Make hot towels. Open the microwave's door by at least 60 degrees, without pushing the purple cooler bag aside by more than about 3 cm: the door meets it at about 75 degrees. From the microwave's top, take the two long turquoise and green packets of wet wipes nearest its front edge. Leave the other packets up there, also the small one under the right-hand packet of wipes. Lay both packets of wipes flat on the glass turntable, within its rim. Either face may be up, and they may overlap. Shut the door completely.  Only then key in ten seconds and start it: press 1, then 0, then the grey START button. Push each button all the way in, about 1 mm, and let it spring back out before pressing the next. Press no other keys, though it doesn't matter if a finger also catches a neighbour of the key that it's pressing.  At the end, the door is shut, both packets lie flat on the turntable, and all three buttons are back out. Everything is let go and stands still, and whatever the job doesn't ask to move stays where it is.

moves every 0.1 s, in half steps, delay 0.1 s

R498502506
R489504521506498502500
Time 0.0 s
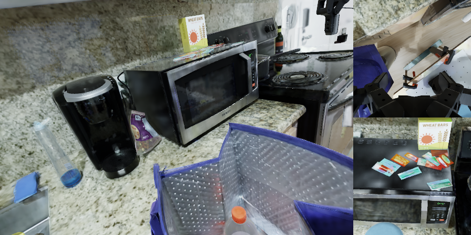C524 R591517360503600499598498517085

R476510545514496503500
R464514568522494505500
R455518584528492506500
R449518593532490508500
R443518595534490508500
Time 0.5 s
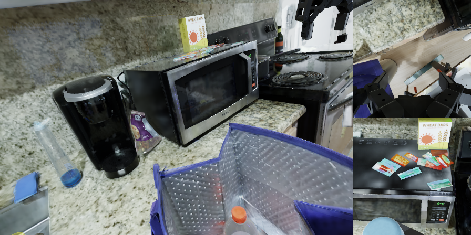C524 R584519374498599514598499521085

R439516595534490510500
R439514589536492510500
R441512581534492510500
R446508569532494508500
R453506559528494508500
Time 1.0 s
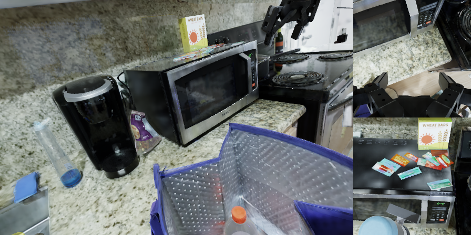C524 R571521395488590541596500527085

R461504546524496507500
R472504531518496505500
R483506517510498503500
R492508506
R498508500
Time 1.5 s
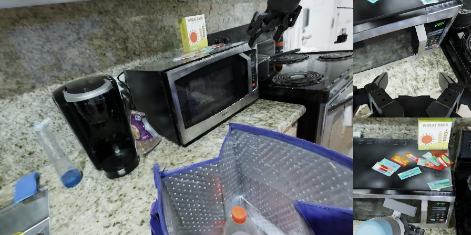C524 R563520404483582555596500530085

R500508498
R500506498
R500506498
R500504498
hold
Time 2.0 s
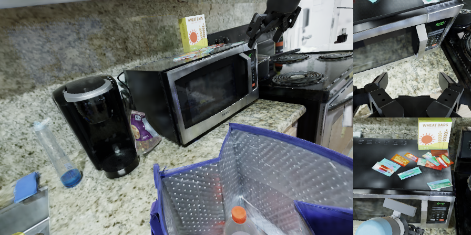C524 R563521404483582555595500530085

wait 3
R501512516502504500500
R503538558508520500500
R508572607514540499500
R519600635520554499500
R525610634522556501500
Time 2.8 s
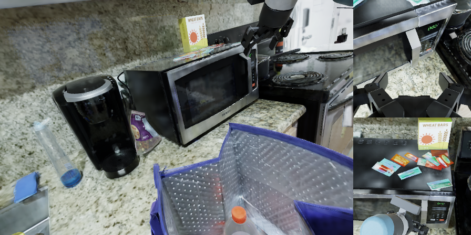C524 R564529416493579561599498514085

R528600608522548503500
R522568569516534503500
R512532531508516502500
R505508510
R502498502
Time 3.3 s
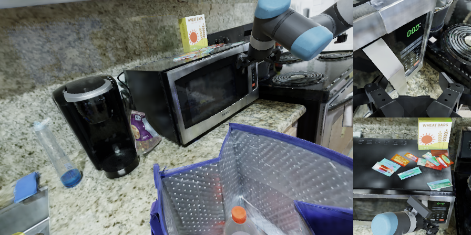C524 R568546434510571570599500486085

hold
hold
R502498502
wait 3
R502498500
R504498498
R504498494
R504500492
R504500492500502500500
R505500490
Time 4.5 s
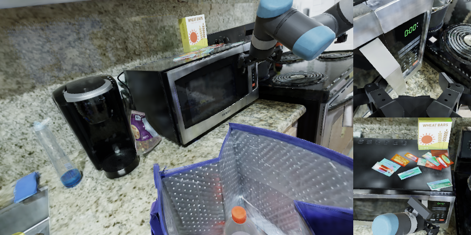C524 R569546434510571570599500486085

R505498490
R505498488500502498500
R505498486500504498500
R505498482500506500500
R507500482
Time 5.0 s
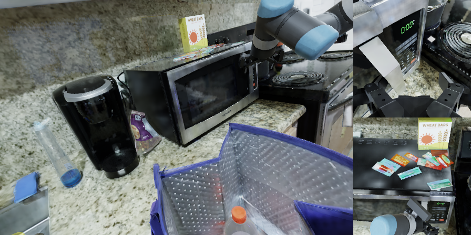C524 R570546432512571570599500483085

R507500480500506500500
R509500478500506498500
R509498476500508498500
R509498474500506500500
R508500472500508500500
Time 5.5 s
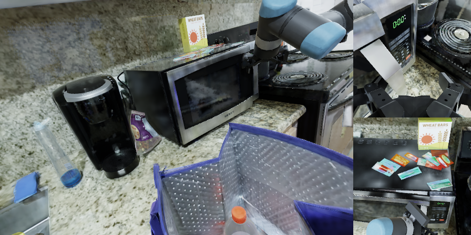C524 R572546427516571569597500478085

R510500468500508500500
R510500466500510498500
R508500472500506500500
R508500472500508500500
R508500470500508500500
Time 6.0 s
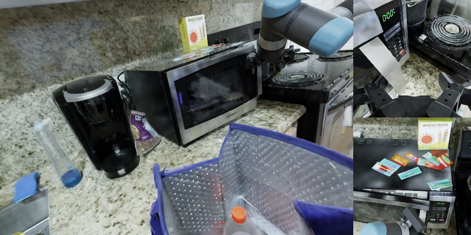C524 R575546421520571568596501472085

R508500466500510498500
R508500466500508498500
R508500466500508500500
R508500468500508500500
R506500468500510500500
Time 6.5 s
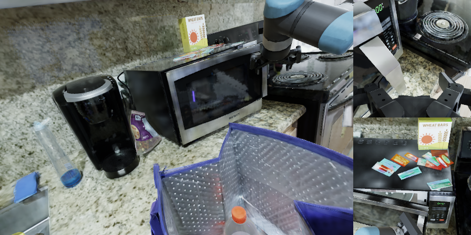C524 R577546415524571566594500465085

R506500468500510498500
R506500464500510498500
R506500464500508498500
R506500464500508500500
R506500468500508500500
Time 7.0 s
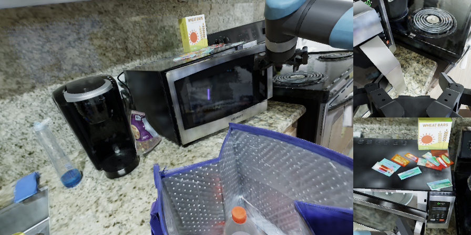C524 R578546407530571564591500458085

R504500468500508500500
R504500468500510500500
R502498466500510500500
R502498466500510498500
R502498464500508498500
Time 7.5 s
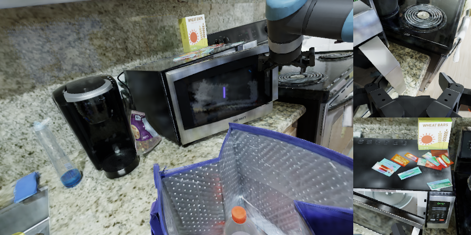C524 R580546400535571561587500450085

R502498468500508500500
R500498468500508500500
R500498468502508500500
R500496466502508500500
R500496466502510500500
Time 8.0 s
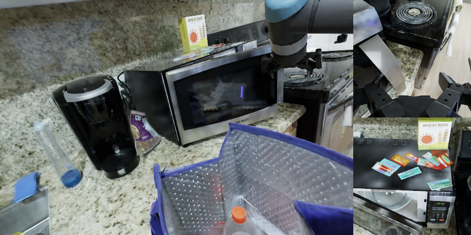C524 R580546393539571559583500444085

R498498466500510500500
R498498470500508500500
R498498470500508500500
R496496468500508498500
R496496466500510500500
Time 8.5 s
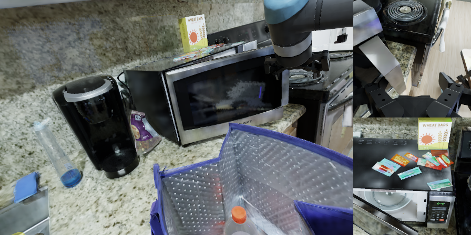C524 R580546386544571555579500438085

R494496468500508500500
R496498468500510500500
R494498470500508500500
R494500470500508500500
R492500467500508500500
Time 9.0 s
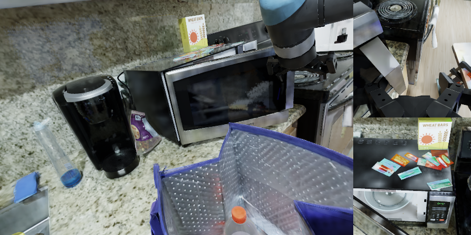C524 R580546379548571552573500432085

R492500466500508498500
R492500466500510500500
R492500467500508500500
R492500469500508500500
R490502469500508498500
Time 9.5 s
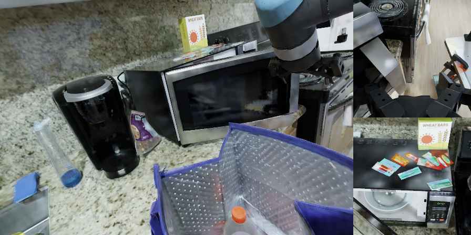C524 R579546371552571548568500426085

R490502469500510500500
R488502467500510500500
R488500467500508500500
R488500467500508498500
R490500469500508500500
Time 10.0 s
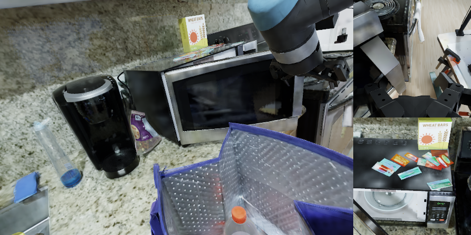C524 R577546364555571544562500422085

R490502469500508500500
R488502469500508500500
R486502467498508498500
R486502467498510500500
R486502467500510500500
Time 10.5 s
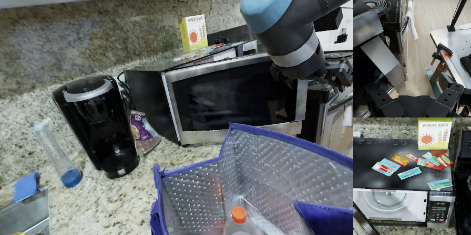C524 R575546357558571540556500417085

R488500471500508500500
R486500471500508498500
R484500469500508500500
R482502467500508500500
R484502467500508500500
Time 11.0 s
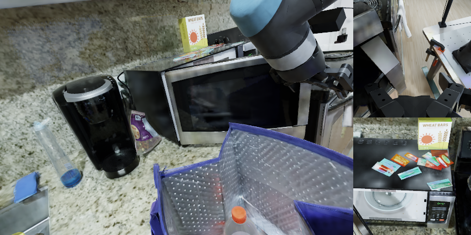C524 R572546351561571535549501413085

R484502469500510498500
R486502471500508498500
R484502471498508500500
R484502471498508500500
R480500469500510500500
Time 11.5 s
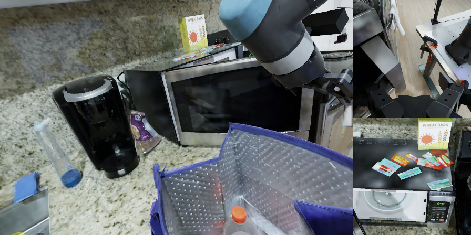C524 R569546344564571530543500410085

R480500469500510498500
R480502469500508500500
R483502473500508500500
R483502473500508500500
R481500473500508498500
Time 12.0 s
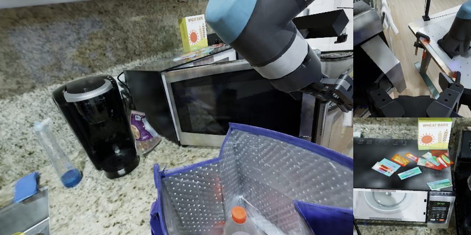C524 R565546338566571526536501407085

R478502471500508498500
R478502471500508500500
R478502471498510500500
R481502473498508500500
R483496487
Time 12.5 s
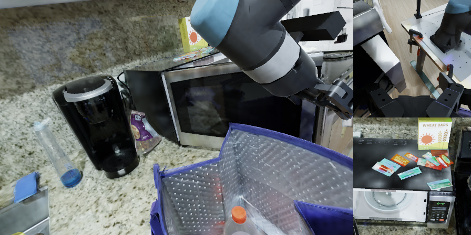C524 R561546332567571520528500404085

R486492499
R472474498
R458460492
R460442490502484498495
R474436493502468496495
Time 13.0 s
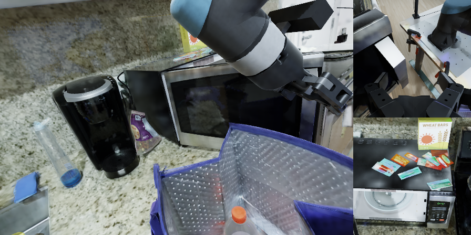C524 R555540331568571520528500404085

R488434497502456496490
R494436500502456496494
R498438502502454498489
R498438500504454498494
R496438500504454498489
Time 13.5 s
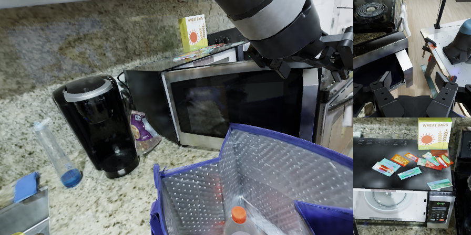C524 R553526331559569542557501418072

R496438500504454496494
R498438500502454496489
R498438500502454496494
R498438500502454498489
R498438500502454498494
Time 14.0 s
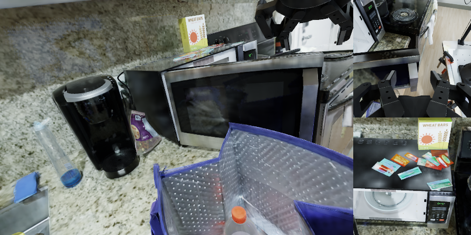C524 R552511331542566562582501443058

R498440498502456498489
R498440498504456496495
R498452498504464496492
R498462498502470498500
R498482498500484498500
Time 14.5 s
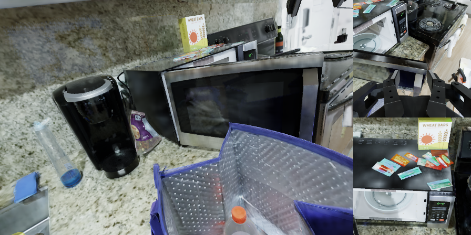C524 R552499331521564574596500472045

R500492498500492500500
hold
hold
hold
hold
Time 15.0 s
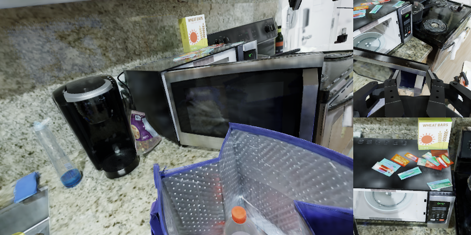C524 R552497331517565574597500477044

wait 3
R490500507
R466500530502502500500
R432502568504502500500
R404504609508504500500
R388506650510504501500
R386510686512508501500
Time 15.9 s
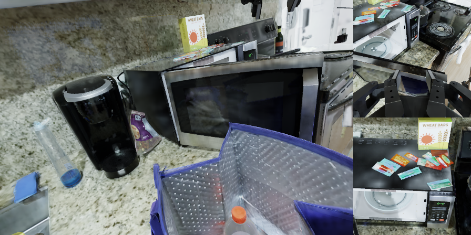C524 R536498348518561577597502476044

R394516718514510499500
R413522742516512497500
R440528753516512493500
R468532755516514493500
R497536742517516491500
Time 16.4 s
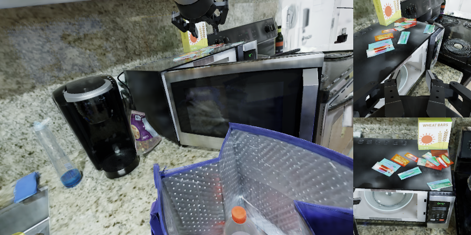C524 R518502396525552582595503469044

R518536719515516491500
R532536686513516491500
R532530642508512492500
R525520588506508494500
R514510539
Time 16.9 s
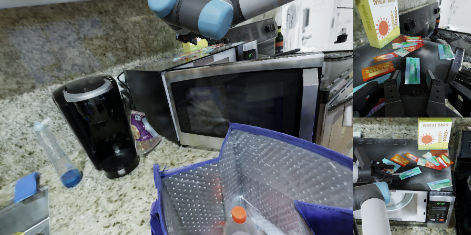C524 R522509439537542583591500459044

R505504512
R502504506
R502504506
R502504506
R502502506
R502502504
hold
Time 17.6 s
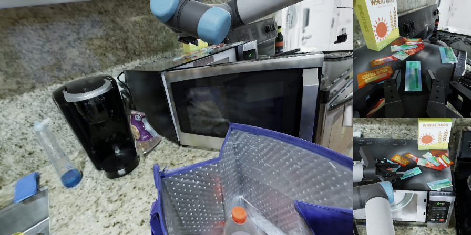C524 R523510442538540583591500458044

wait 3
R505506510
R509510519
R511514525
R507510516
R507512514
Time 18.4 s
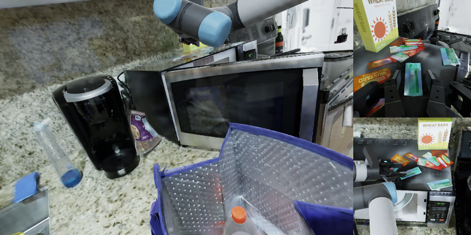C524 R525511445538540583591500458044

R507512514
R507514516
R507512514
R507512512
R507512512
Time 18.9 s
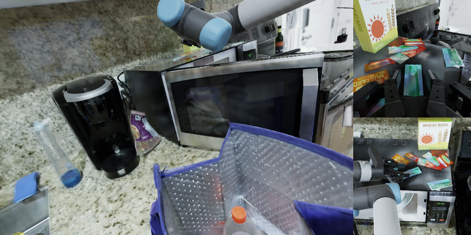C524 R526513449538540583591500458044

R505510512
R503510510
R504508508
R504508508
R504506508
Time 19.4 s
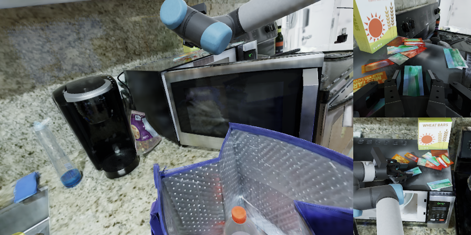C524 R527514451538540583591500458044

R502510504
R500510502
R500510500
R500508502
R500508500
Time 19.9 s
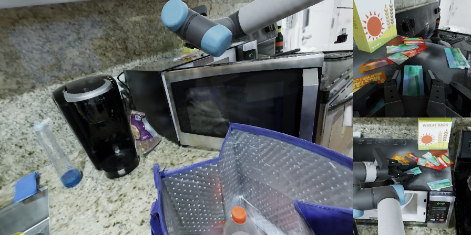C524 R528516452538540583591500458044

R500508500
R500508500
R500508500
R500508500
R500508500
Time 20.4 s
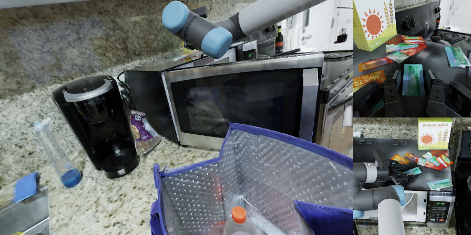C524 R528517452538540583591500458044

R500508500
R500510500
R500510500
R500510500
R500510500
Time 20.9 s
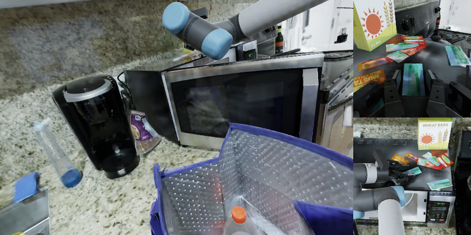C524 R528518452538540583591501458044

R500510500
R500510500
R500510500
R500510500
R500510500
R500510500
R500510500
R500504500
R500496500
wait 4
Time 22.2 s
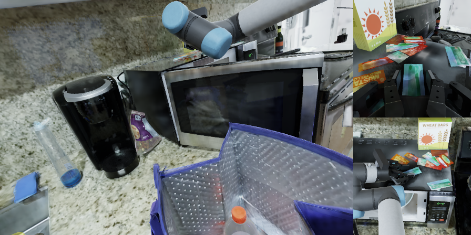C524 R528517452538540583591500458044

R500500500500502500460
R500500500500502500460
R500500500500500500460
R500500500500500500471
R500500500500500500473
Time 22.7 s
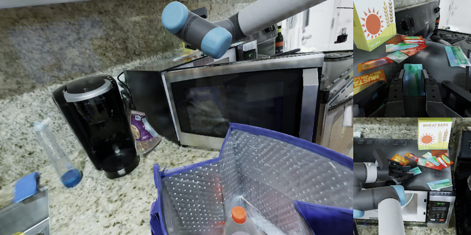C524 R528517452538540583591500458027

R500500500500500500473
R500500500500500500473
hold
hold
hold
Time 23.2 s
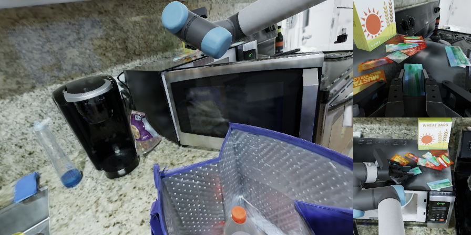C524 R528517452539541583591500458027

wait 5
R504476496500496500490
R507452490500492500490
R517444475500476502490
R526454463500464502490
R534458456500456500490
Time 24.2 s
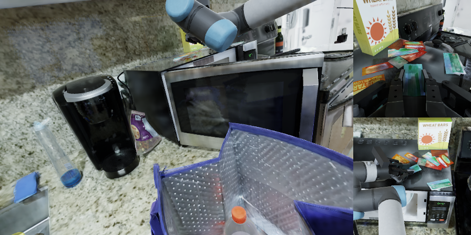C524 R530511450531541586594500466027

R534456456500456500490
R535456454500456500490
R535456454502454502490
R533456454502456500490
R533458454502456500490
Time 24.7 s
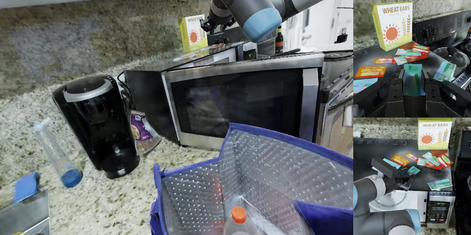C524 R537502439499541591600500502027

R533458452500456500490
R535458452500456502490
R535456452500456500490
R533458452500456500490
R533458452500454500490
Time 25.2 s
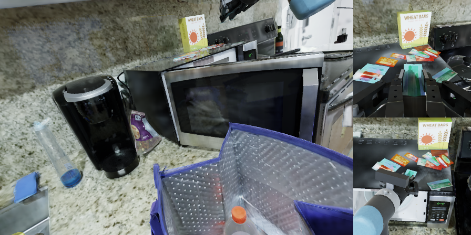C524 R545493429467541585593500536027

R533460452500456502490
R535460452502456500490
R535462450502456500490
R535462450502456500490
R533462452500456500490
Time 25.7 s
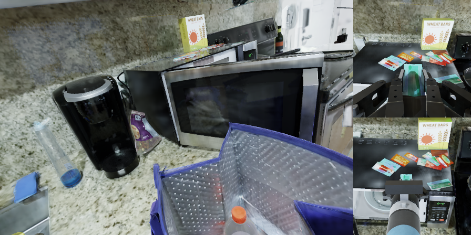C524 R553484417437541566572500569027

R526468461500464500490
R522476469500472500490
R511486483500486500490
R504492492
R500496498
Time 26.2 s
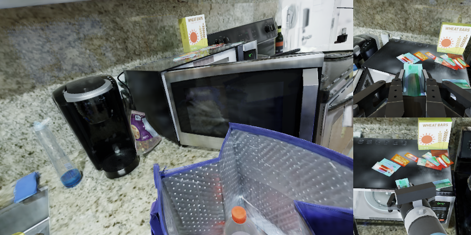C524 R557479411425541552558500582027

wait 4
R498502502
R496518508
R493542518500502500490
R489570525
R486592531
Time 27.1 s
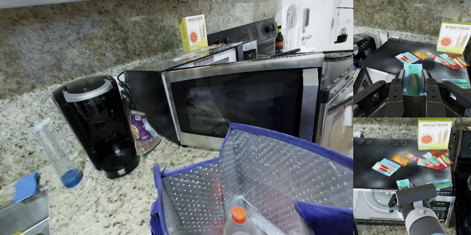C524 R557485413426541553558500581027

R484610529500502502490
R485624525
R485636517500504502490
R486644507
R488648495
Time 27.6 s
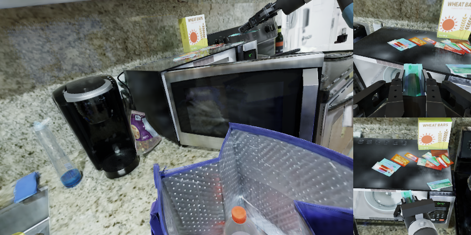C524 R554509419426540555559500580027

R491646481500502500490
R496642470
R500634458500504502490
R503622450
R505606442500504502490
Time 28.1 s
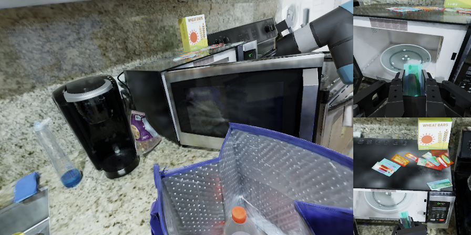C524 R553541413427538556561500579027

R507592440
R511576441
R511562447500502500490
R509548452
R506536464
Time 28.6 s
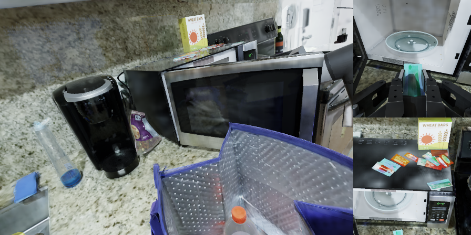C524 R555560399428537558563499578027

R505522476
R503510488
R500504496
hold
hold
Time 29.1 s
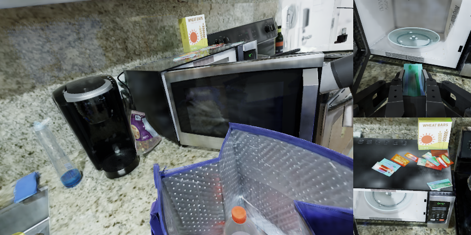C524 R556562397428538558563499578027

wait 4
R494502508
R476504531
R449504561
R419506592500498500490
R392506608500496500490
R369510615498494500490
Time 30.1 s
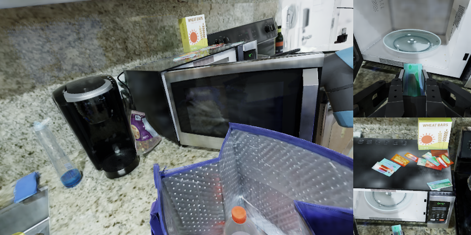C524 R545563409428538558562499578027

R354512612
R342514601500496500490
R341514587500496500490
R348514568500494500490
R367512549
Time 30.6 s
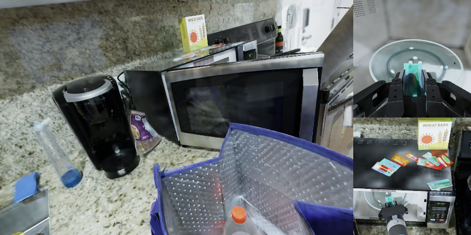C524 R507566434425538554559500581027

R396510530
R435508516
R472504506
R492502502
hold
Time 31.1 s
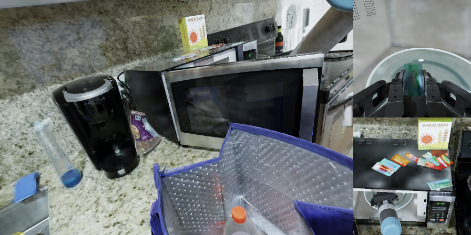C524 R493568438425538554558500581027

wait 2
R496510504
R492518506498498498490
R490522507
R494512504
R496512504
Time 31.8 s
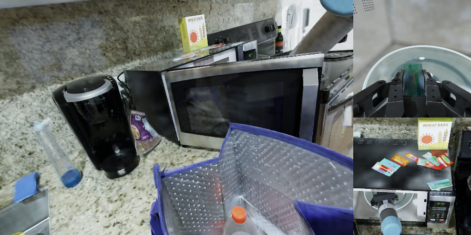C524 R492570439425539553558500582027

R494512504498500498490
R492516506
R494512504
R498506502500500498522
R500500500500500498522
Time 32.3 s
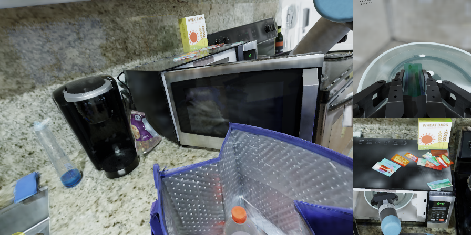C524 R491573440425541553558500582027

R500498500500500500522
R500494500502500502516
R504482496
R510474493504500502500
R515470491504500504500
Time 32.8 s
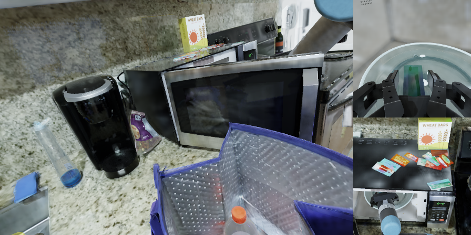C524 R491571439425540553558500582049

R514470493504500506500
R510478497
R506486500
R504494502
R504494502
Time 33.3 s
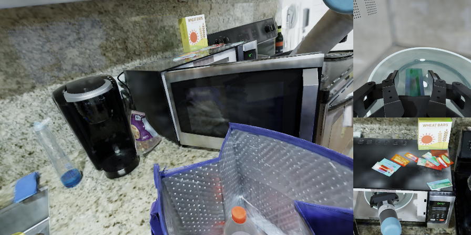C524 R493568438424537553558500582049

R504494502
R502496502
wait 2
R510498497
R539498484500502498500
R576498466
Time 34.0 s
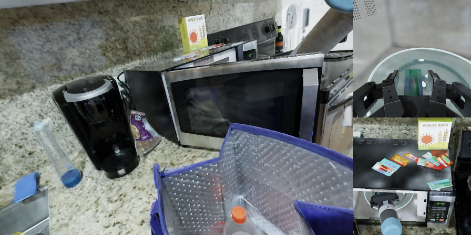C524 R494568437424537553558500582049

R607498448500504498500
R628498431500506500500
R635496417500508500500
R631496409500506498500
R615496412500506498500
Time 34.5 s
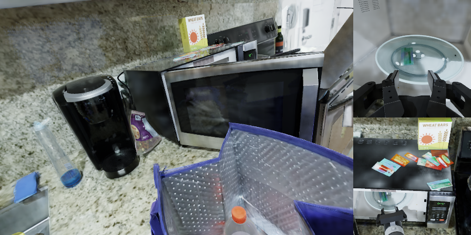C524 R520568423427538557561500579049

R592496425
R559496451
R525498477
R504500494
hold
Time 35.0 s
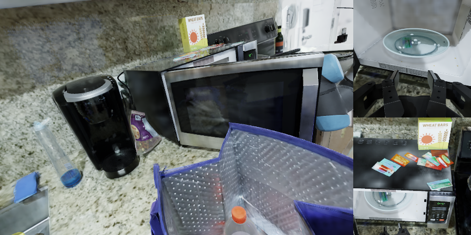C524 R536567410428539558563500578049

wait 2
R510480509498508500500
R521460517498514500500
R538424530500524500500
R546408535500528500500
R556392541500532500500
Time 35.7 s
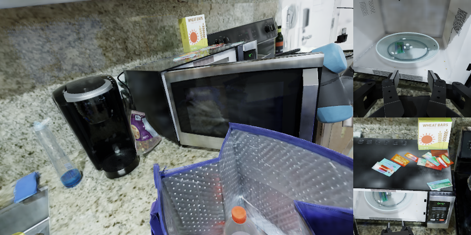C524 R541558414435539565571500571049

R556394541498532500500
R556394543500532498500
R556394543500532500500
R556394543500532500500
R556394541498532500500
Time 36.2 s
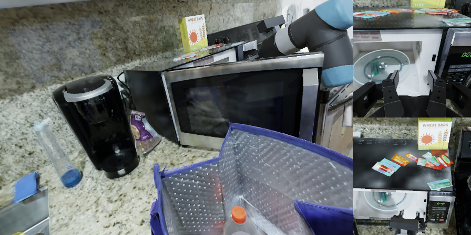C524 R553534423453540579586500551049

R544404542498538500500
R534414542500540500500
R514442539500544500500
R500462536500542500500
R488478533500542500500
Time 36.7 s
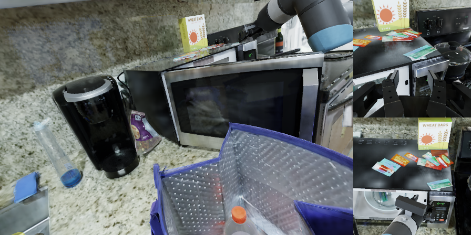C524 R561515433480540589598500522049

R486480533500542500500
R486482531498542500500
R486482531498542500500
R486482531500542500500
R486482531500542500500
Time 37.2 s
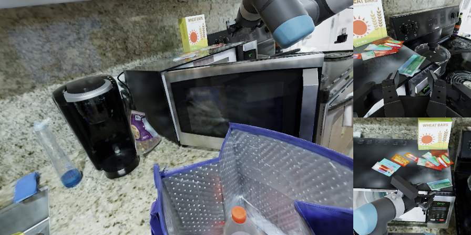C524 R559509440511541591599500488049

R484482531500542500500
R484482531500542500500
R484484531500542500500
R486484529500542500500
R489488523500534500500
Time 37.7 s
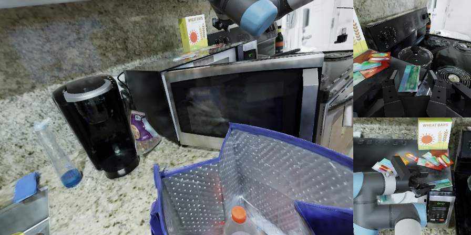C524 R557504447541541582589500455049

R489490517500524500500
R491498510500512500500
R494502504
R496506500
R496506500
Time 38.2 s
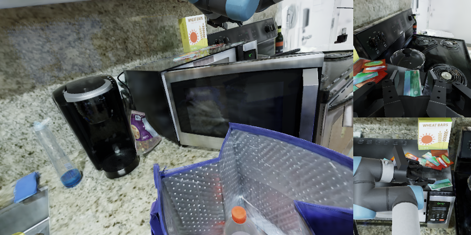C524 R555502450552541575582501443049

R496504500
R496504500
R498504500
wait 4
R504508508
R509518515
R513524519498498500500
R515524521
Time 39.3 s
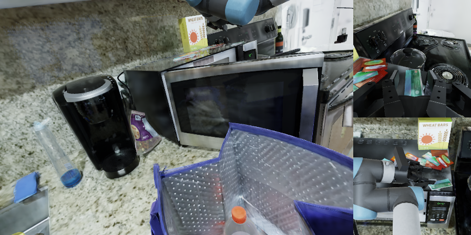C524 R556504452552540575582501443049

R511516515
R513518515
R513520517
R517524521500498500500
R515522519
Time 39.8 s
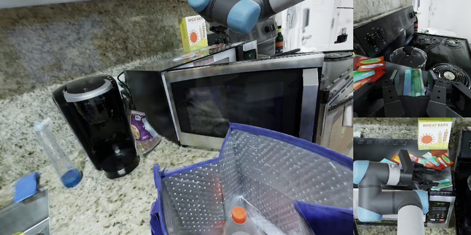C524 R558509455551541576583500444049

R515520517
R513518517
R513516515
R511514515
R511514513
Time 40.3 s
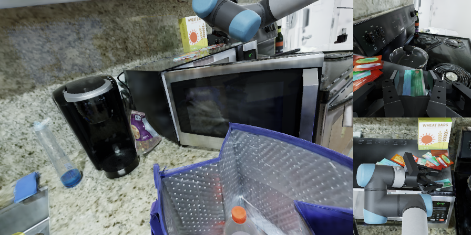C524 R560512458551541576583500444049

R509514513
R509512511
R508512508
R508512506500498500500
R506512506
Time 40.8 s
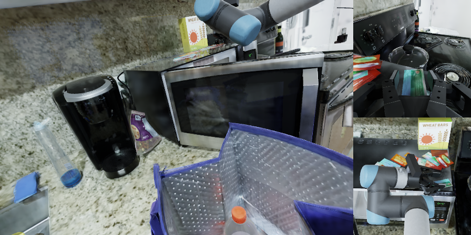C524 R561514460550540576583501445049

R506510506
R506510504
R506510504
R506510504
R506508504
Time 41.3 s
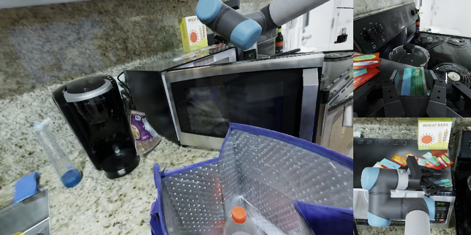C524 R561516460550540577584501445049

R506508504
R506508504
R506508504
R506508504
R504508504
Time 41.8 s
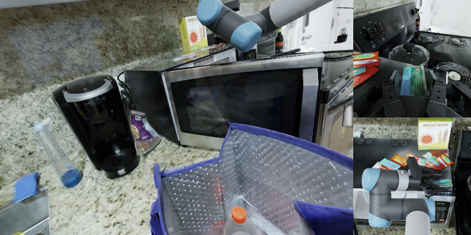C524 R562517461550540577584501445049

R504508504
R506508504
R506508504
R506508504
R506508504
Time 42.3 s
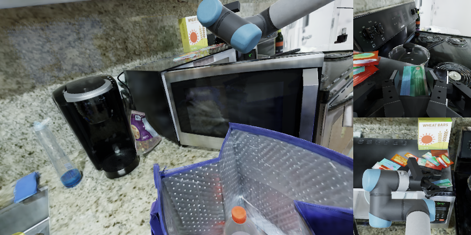C524 R562518461550540577584501445049

R504508504
R504508504
R504508504
R504508504
R504508504
R504508504
R504508504
R504502504
R504496504
R504498504
R506498502
R506498502
R506498502
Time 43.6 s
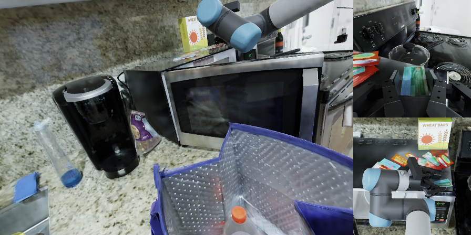C524 R562518461550540577584500445049

R504498502
R504498502
R504498502
R502498502
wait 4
R500498500500500500460
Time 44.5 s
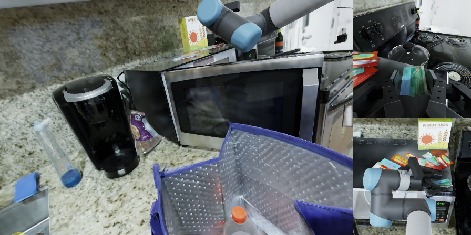C524 R562518461550541576584500445049

R500498500500500500460
R500498500500500500460
R500500500500500500466
R500500500500500500469
R500500500500500500469
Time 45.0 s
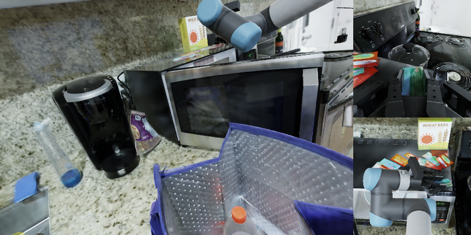C524 R562518461550541576584500445031

R500500500500500500469
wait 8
R500476494500496500490
R501454490500490500490
R497448474500476500490
R496460460500464500490
R495466450500456500490
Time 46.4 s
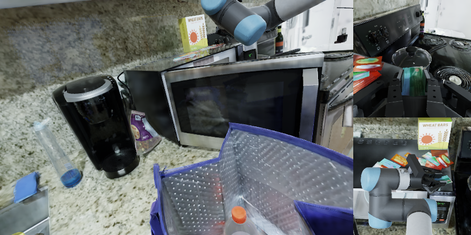C524 R562510457540541582590500456031

R495466450500456500490
R495466450500456500490
R495466450500456498490
R495466448500456500490
R495468448500456500490
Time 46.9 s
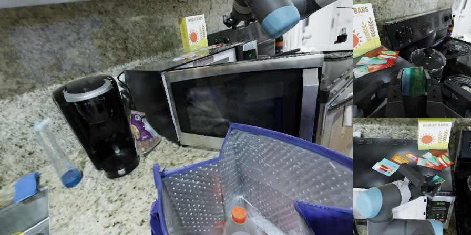C524 R561503447512541591599500487031

R497468448500456500490
R497468450500456500490
R497468450500456500490
R495468448500456500490
R495468448502456500490
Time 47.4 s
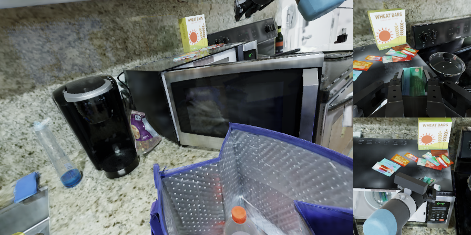C524 R560495435479541589597500523031

R495468448502456500490
R497470448500456500490
R495470448500456498490
R495470448500456500490
R495470448500456500490
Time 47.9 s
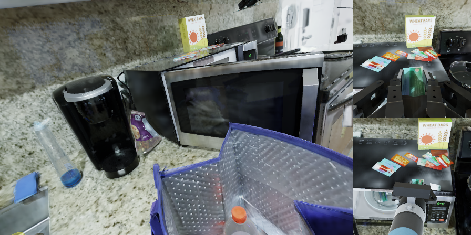C524 R558488423449540576583500556031

R497472448498456500490
R497472448500456498490
R496476458500464500490
R498480468500474500490
R499490484500488500490
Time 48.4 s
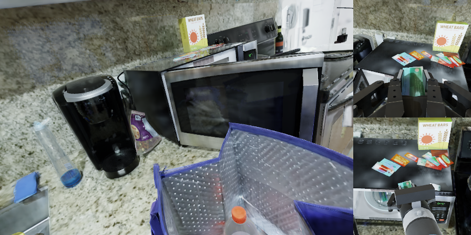C524 R557481412427541555561500579031

R500496494
hold
hold
hold
R498508504
R493524510
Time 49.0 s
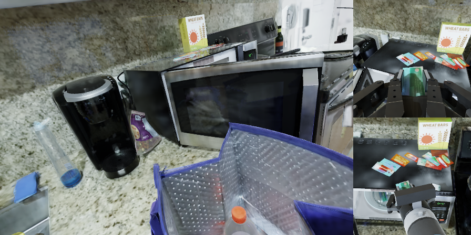C524 R557480411426541553558500582031

R487550519
R478576527500498500490
R474600531
R470620528500496502490
R467638520
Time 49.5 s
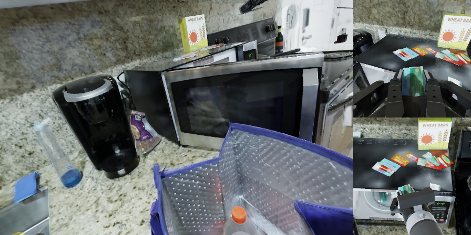C524 R554495416425540553557499582031

R465648510
R468654496500498500490
R471654484
R476652469500496502490
R478644457
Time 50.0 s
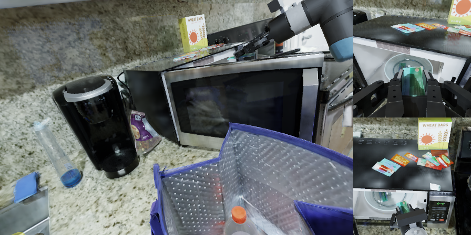C524 R547528417424539552556499583031

R485634445
R489618439498498502490
R495600438
R497582442500496502490
R499564448
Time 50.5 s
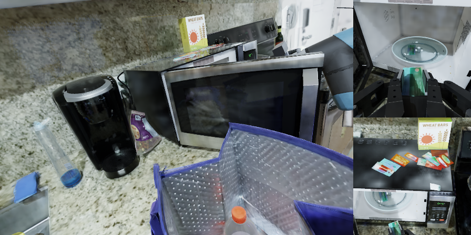C524 R545556403422537550554500584031

R500548458
R500530472
R499516486
R498506494
R498504496
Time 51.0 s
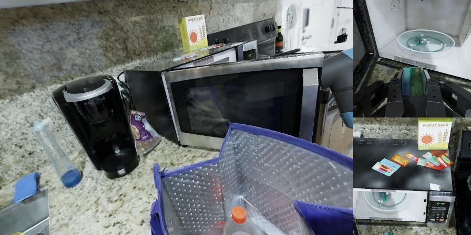C524 R545563398422537550554500584031

R498502498
R498502498
R498502498
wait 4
R495502510
R480504539500504500490
R460506578498508498490
R438510613498512498490
R418512636498516498490
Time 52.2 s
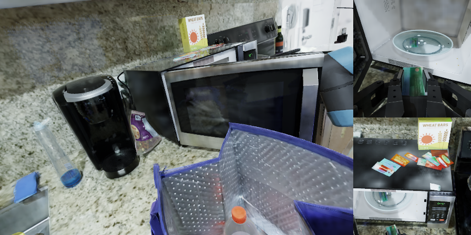C524 R540564407423538552556500583031

R402514645500518498490
R392514642500518500490
R391514630500518500490
R394514612500518502490
R405510589502516502490
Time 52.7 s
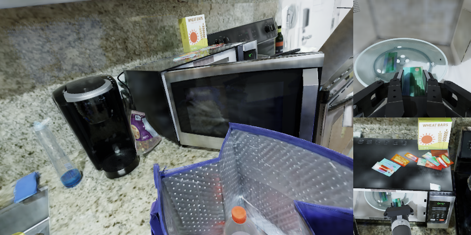C524 R517566438432538562567500574031

R424510564502512502490
R452506539500506500490
R479504517
R496502506
hold
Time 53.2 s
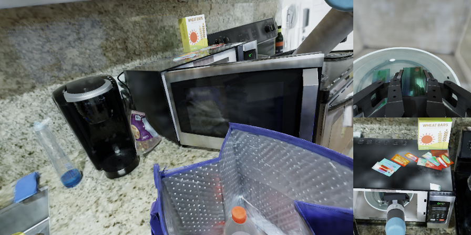C524 R505568450436538567572500569031

hold
hold
hold
R496508504
R494516508498500498490
R492522508
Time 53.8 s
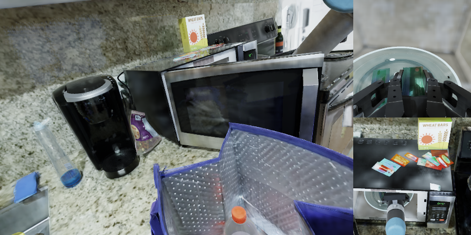C524 R504569450436538567572500569031

R496514504
R496512504498500498490
R494510506
R494514508
R496512504
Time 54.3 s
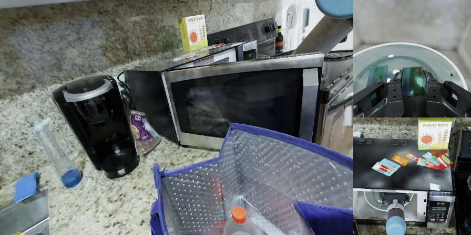C524 R503572451436540566572500569031

R498506502498500498518
R498500500500500498518
R498498500500500500518
R500494500502500500513
R504484496502500502500
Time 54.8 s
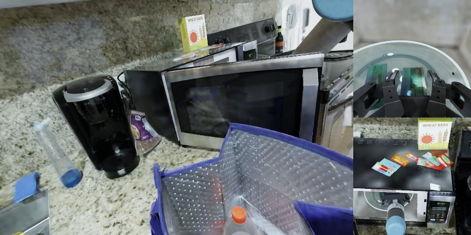C524 R502574452437541566572500569049

R509472490504500502500
R513466489504500504500
R513466489504502504500
R508478494
R504486498
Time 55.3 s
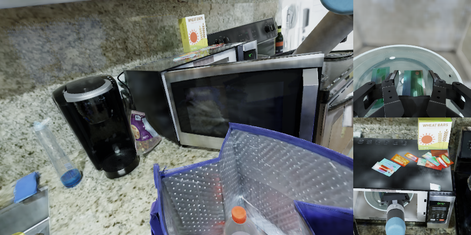C524 R504569450436538567572500569049

R502494500
R502494500
R502494500
R502496500
hold
hold
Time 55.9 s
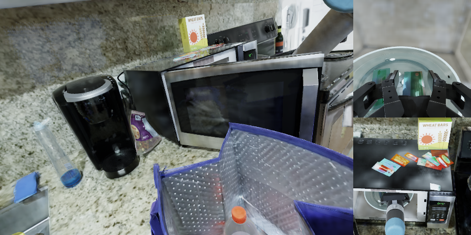C524 R505568450436538567572500569049

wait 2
R508498494
R527498473500496500500
R553500445500492500500
R577500416500490498500
R592498395500490498500
R599496381500490498500
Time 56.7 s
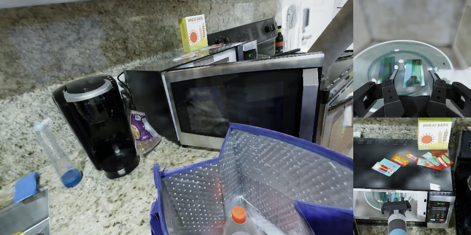C524 R515568438433538564569500572049

R597496375500490500500
R587496383500490500500
R568496402500492500500
R542496436
R518498471
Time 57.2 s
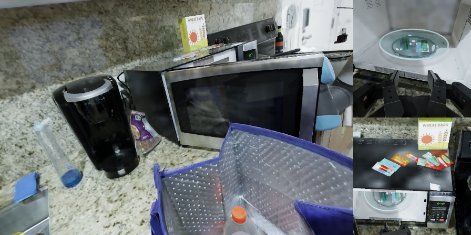C524 R535567412429539559564500577049

R504500494
hold
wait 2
R502476492496500494494
R507450484492500492494
R512410471487502485483
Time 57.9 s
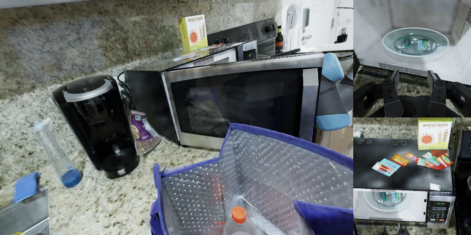C524 R536565410430541558564500577046

R514392463485504483489
R515376455483504479478
R514376457485504481489
R514374457483504481478
R514374457485504481489
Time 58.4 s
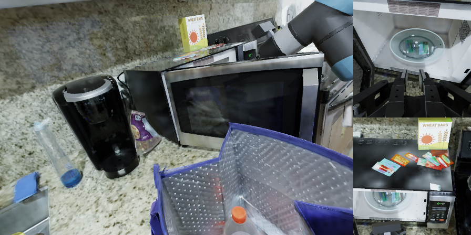C524 R540537400440559553566501575021

R507380446483510481480
R501386438483514481489
R491426447487516487490
R488462461492512494500
R486490471496510498500
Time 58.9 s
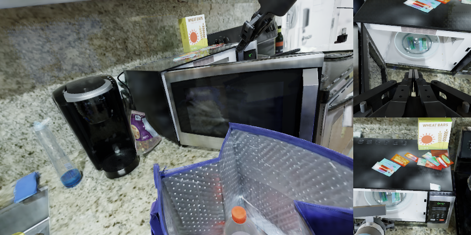C524 R541517390452572550573501569002

R486488469496510496500
R486488471496512496499
R484488471494512496499
R486490471494510498499
R487494477496506498499
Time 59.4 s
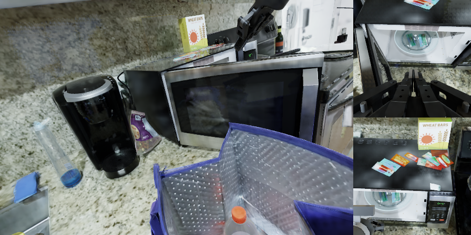C524 R538514384458575552579501562001

R487496479498508498499
R485496477498510498499
R484494471496512498499
R484494469494512498499
R484494471494512496499
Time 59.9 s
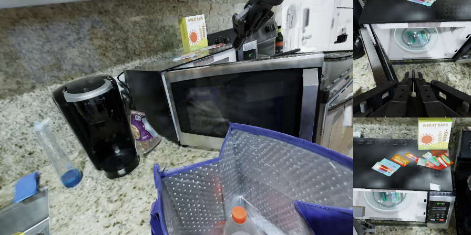C524 R536513378463577553583501556001

R484494471496512496499
R484494471496512496499
R487498479498508498499
R487500479498506498499
R485500477498506498499
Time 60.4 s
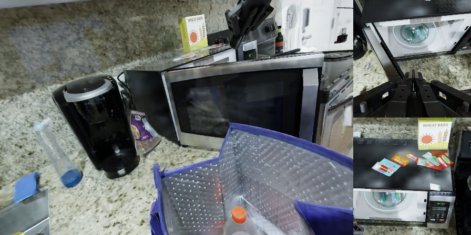C524 R533511372470579554588501548001

R482498469496510498499
R484498469496510498499
R484500469496510498499
R484500471496510496499
R482498471496510496499
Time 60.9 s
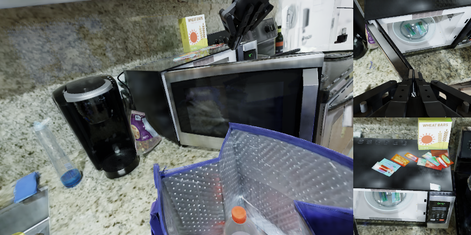C524 R530511366475581553591501542001

R485498475498508498499
R487508477
R487518479
R485524477
R485526477
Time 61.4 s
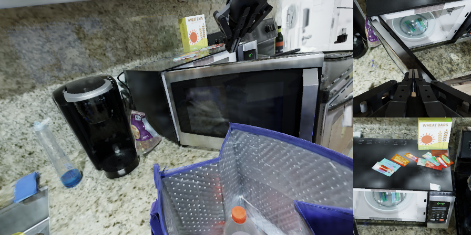C524 R527512361478581554593500538001

R487526477
R487526477
R485526475498502498499
R487522479
R493526488
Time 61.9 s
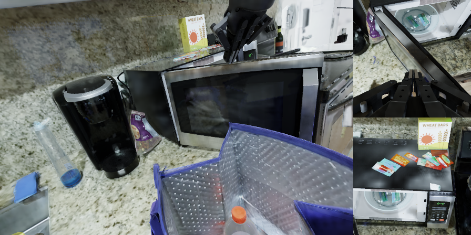C524 R524517356478582553593500537001

R496530496
R498536498
R498536498
R504532506
R507528514
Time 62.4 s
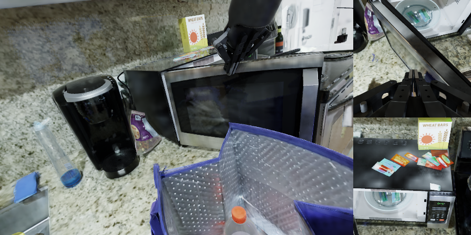C524 R524523356479582553593500537001

R509520517
R509514517
R509510519
R513506523500496500499
R515502525500492500499
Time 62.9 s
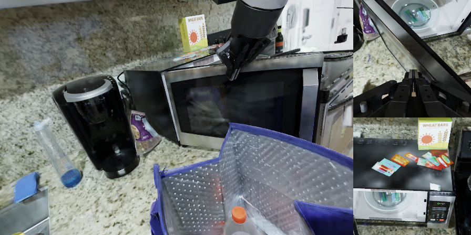C524 R526527360479582553593500537001

R517500527500492500499
R516500529500492500499
R517500525500492500499
R515500525500492500499
R513500527500492500499
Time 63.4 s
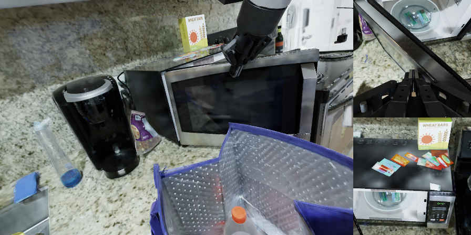C524 R529527366475582551590500543001

R512500531500492500499
R512500531500492500499
R513500527500492500499
R511502527500492500499
R508502529500492500499
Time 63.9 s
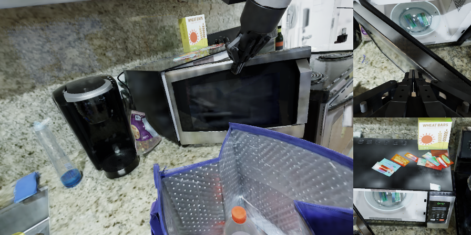C524 R532527372472582550587500549001

R508500531500492500499
R508500531500492500499
R508500529500492500499
R506502528500492500499
R504502530500492500499
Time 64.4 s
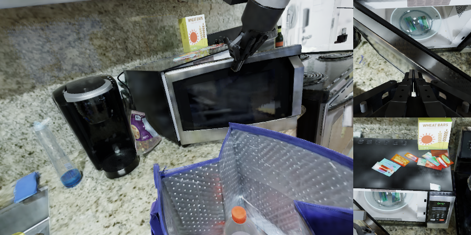C524 R534527380468582548584500555001

R504502532500492500499
R502502532500492500499
R502502530500492500499
R500500530500492500499
R498500532500492500499
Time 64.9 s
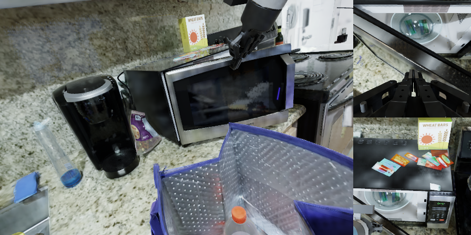C524 R535527386465582546580501560001

R496500534500492500499
R496502534500492500499
R498502532500492498499
R496502532500492498499
R494500532500492500499
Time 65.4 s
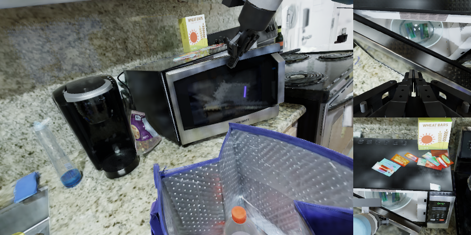C524 R535527393463582543576500565001

R492500534500492500499
R492500534500492500499
R492502530500492500499
R492502530500492500499
R490502528500492500499
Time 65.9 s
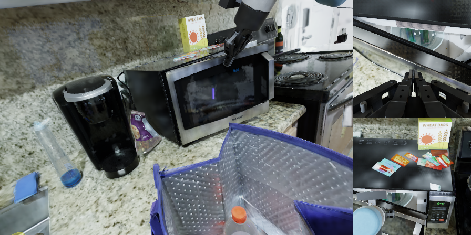C524 R533527400460582541571500570001

R490502528500492500499
R491502526500494500499
R491502524500494500499
R491502522
R493502516500496500499
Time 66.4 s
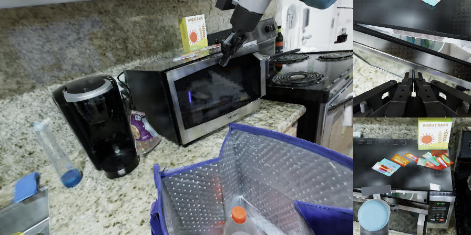C524 R531527405457582539568500574001

R493502516500496500499
R493502514
R493502514500496500499
R493502512
R493500512500496498499
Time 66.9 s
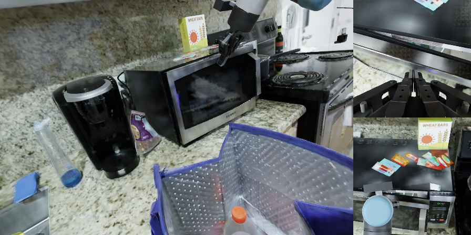C524 R530527408456582538566500575001

R493502512
R495502512498496500499
R495502510
R495502510
R496502508
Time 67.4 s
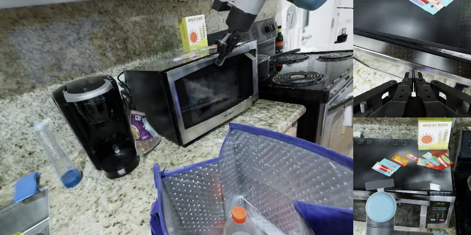C524 R529527410456582537564500577001

R496502508
R496502508500498498499
R496502508
R495502510
R495502510500498500499
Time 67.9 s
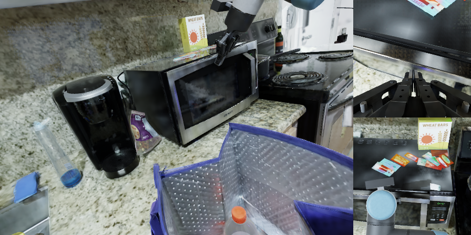C524 R529527411456582536563500577001

R493502510
R496502508
R496502508
R496502508500498500499
R496502508
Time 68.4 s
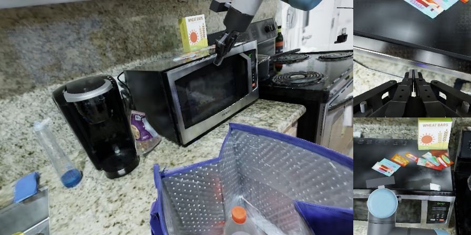C524 R528527412455582536563500578001

R498502506
R498502504
R498502502
hold
hold
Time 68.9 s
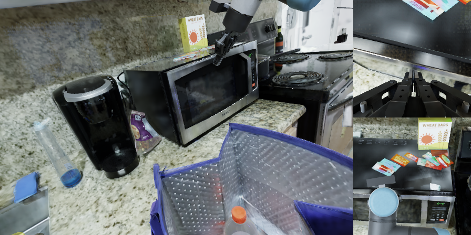C524 R528527413455582536562500578001

hold
R514504507
R549514523500496502499
R598524539500492504499
R640530548502488506499
R660530543504486508499
R662530535507488510499
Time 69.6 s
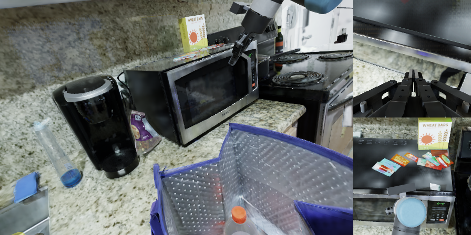C524 R547532420451581533558501582001

R647526522509490513499
R618520510511492511499
R574512504508494506499
R532504500
R506500498
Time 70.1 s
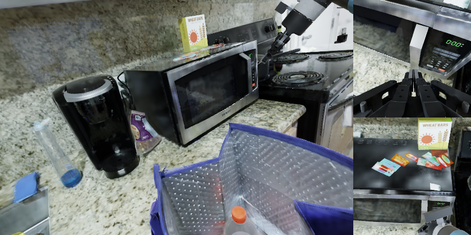C524 R574537424443575534552500586001

hold
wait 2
R493522520
R478572569500494500499
R466624608500490500499
R467620596500490500499
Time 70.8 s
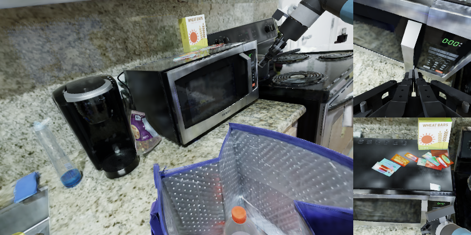C524 R572544432442575533550500587001

R481568547
R491518512
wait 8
R498500502
R498500504
R496500506
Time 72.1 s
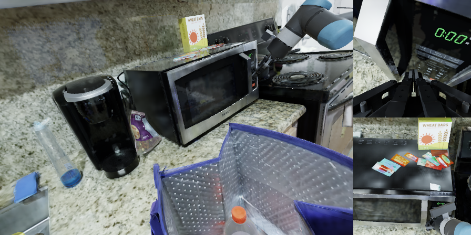C524 R568556441441575531547500588001

R498500504
R498500504
hold
R498500504
hold
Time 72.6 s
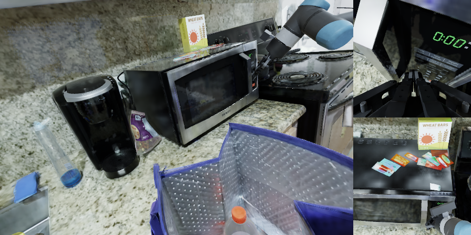C524 R568556442441575531547500588001

hold
hold
R500500502
hold
hold
R500502502
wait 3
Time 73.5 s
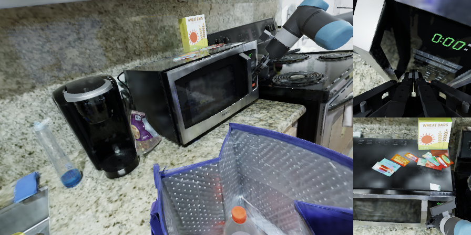C524 R567556442441575531547500588001

R498498502
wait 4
R502500498
R502500496
hold
R504494494
R506490492
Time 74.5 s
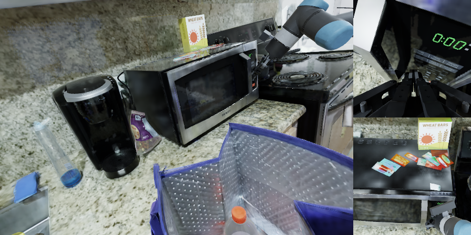C524 R567556442441575531547500588001

R506492492
R504496496
hold
R504498500
R504498500
hold
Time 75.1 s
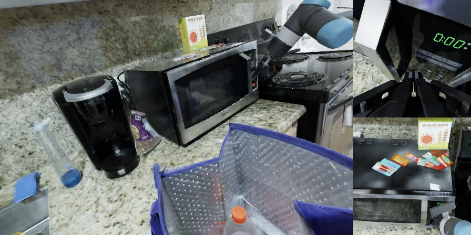C524 R568555441441575531547500588001

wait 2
R508526506
R523574519
R529594524
R519562515
R506520504
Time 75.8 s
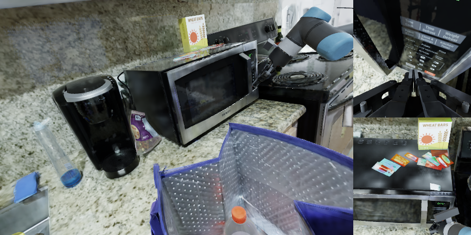C524 R572567444441575532547500588001

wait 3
R498502502
R498502504
R498502504
R498500502
R496500502
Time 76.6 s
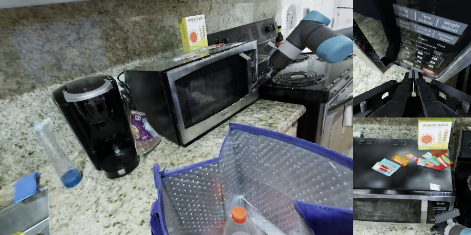C524 R572567445441575531547500588001

R496498504
R496500504
hold
hold
hold
R498500502
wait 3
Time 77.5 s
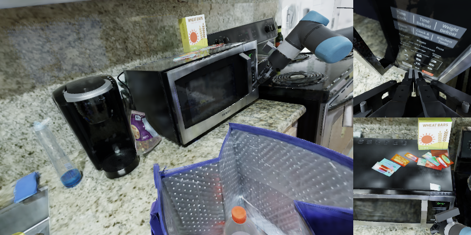C524 R571567445441575532547500588001

R498500500
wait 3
R498500502
hold
hold
R500500500
R500500500
hold
hold
R504494496
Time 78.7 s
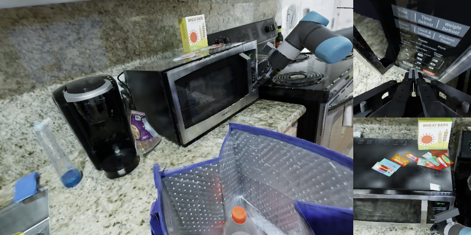C524 R571568445441575531547500588001

R506490492
R506492492
R504496496
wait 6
R492504494
R475508483
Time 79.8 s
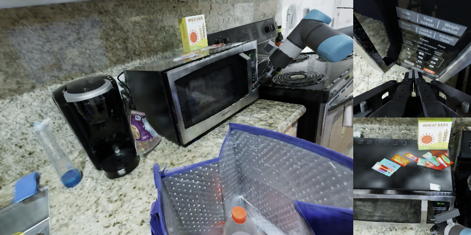C524 R572567444441575532547500588001

R469510480
R479508487
R492506496
R496506498
R496506498
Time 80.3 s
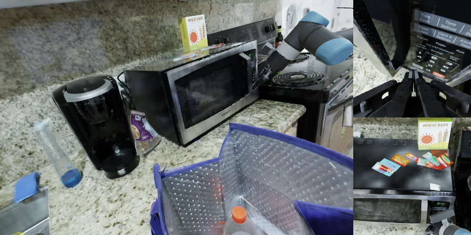C524 R568568441441574532547500588001

R498504498
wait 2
R498502502
R498500504
R498500504
hold
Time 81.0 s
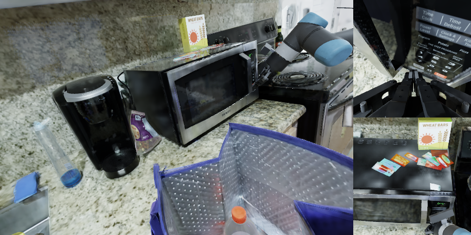C524 R568568441441575531547500588001

R498500504
R498498504
R498498504
R498498504
R498498504
hold
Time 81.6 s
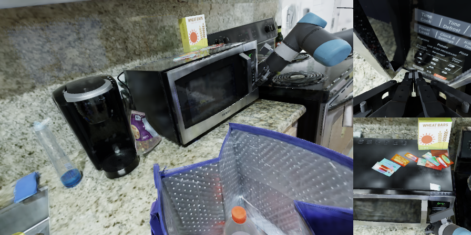C524 R568568442441575531547500588001

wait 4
R500500502
R498500502
hold
hold
R500500500
R500500500
hold
hold
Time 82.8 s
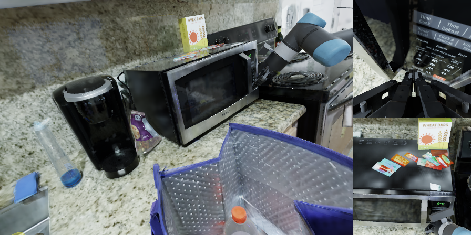C524 R567568442441575532547500588001

R504496496
R507492490
R506494492
R504496496
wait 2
R513482489
R521464475
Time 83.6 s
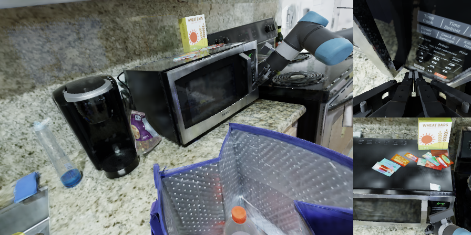C524 R568567441441575531547500588001

R536436456500500500514
R545422446500500500511
R551412439500500500540
R551412439500500500540
R541430452500500500540
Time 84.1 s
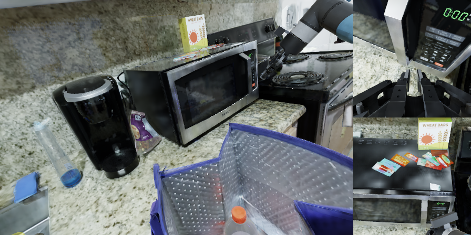C524 R577552430441575531547500588019

R530448464500500500540
R515476483500500500540
R507490490500500500537
R502502498500500500525
R502502500500500500514
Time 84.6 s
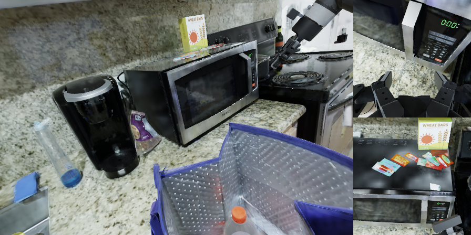C524 R582543424441575531547500588077

hold
hold
hold
hold
hold
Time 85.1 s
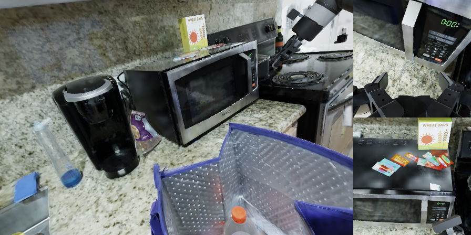C524 R582543424441575531547500588085

hold
hold
hold
hold
hold
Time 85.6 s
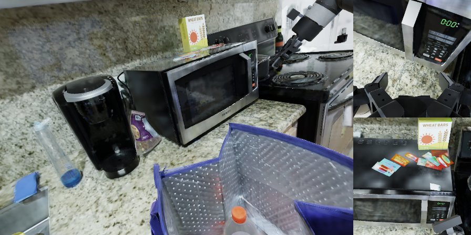C524 R582543424441575531547500588085

hold
hold
hold
hold
hold
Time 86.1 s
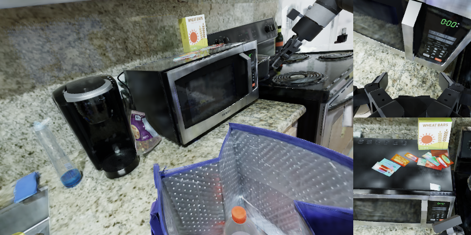C524 R582543424441575531547500588085

done
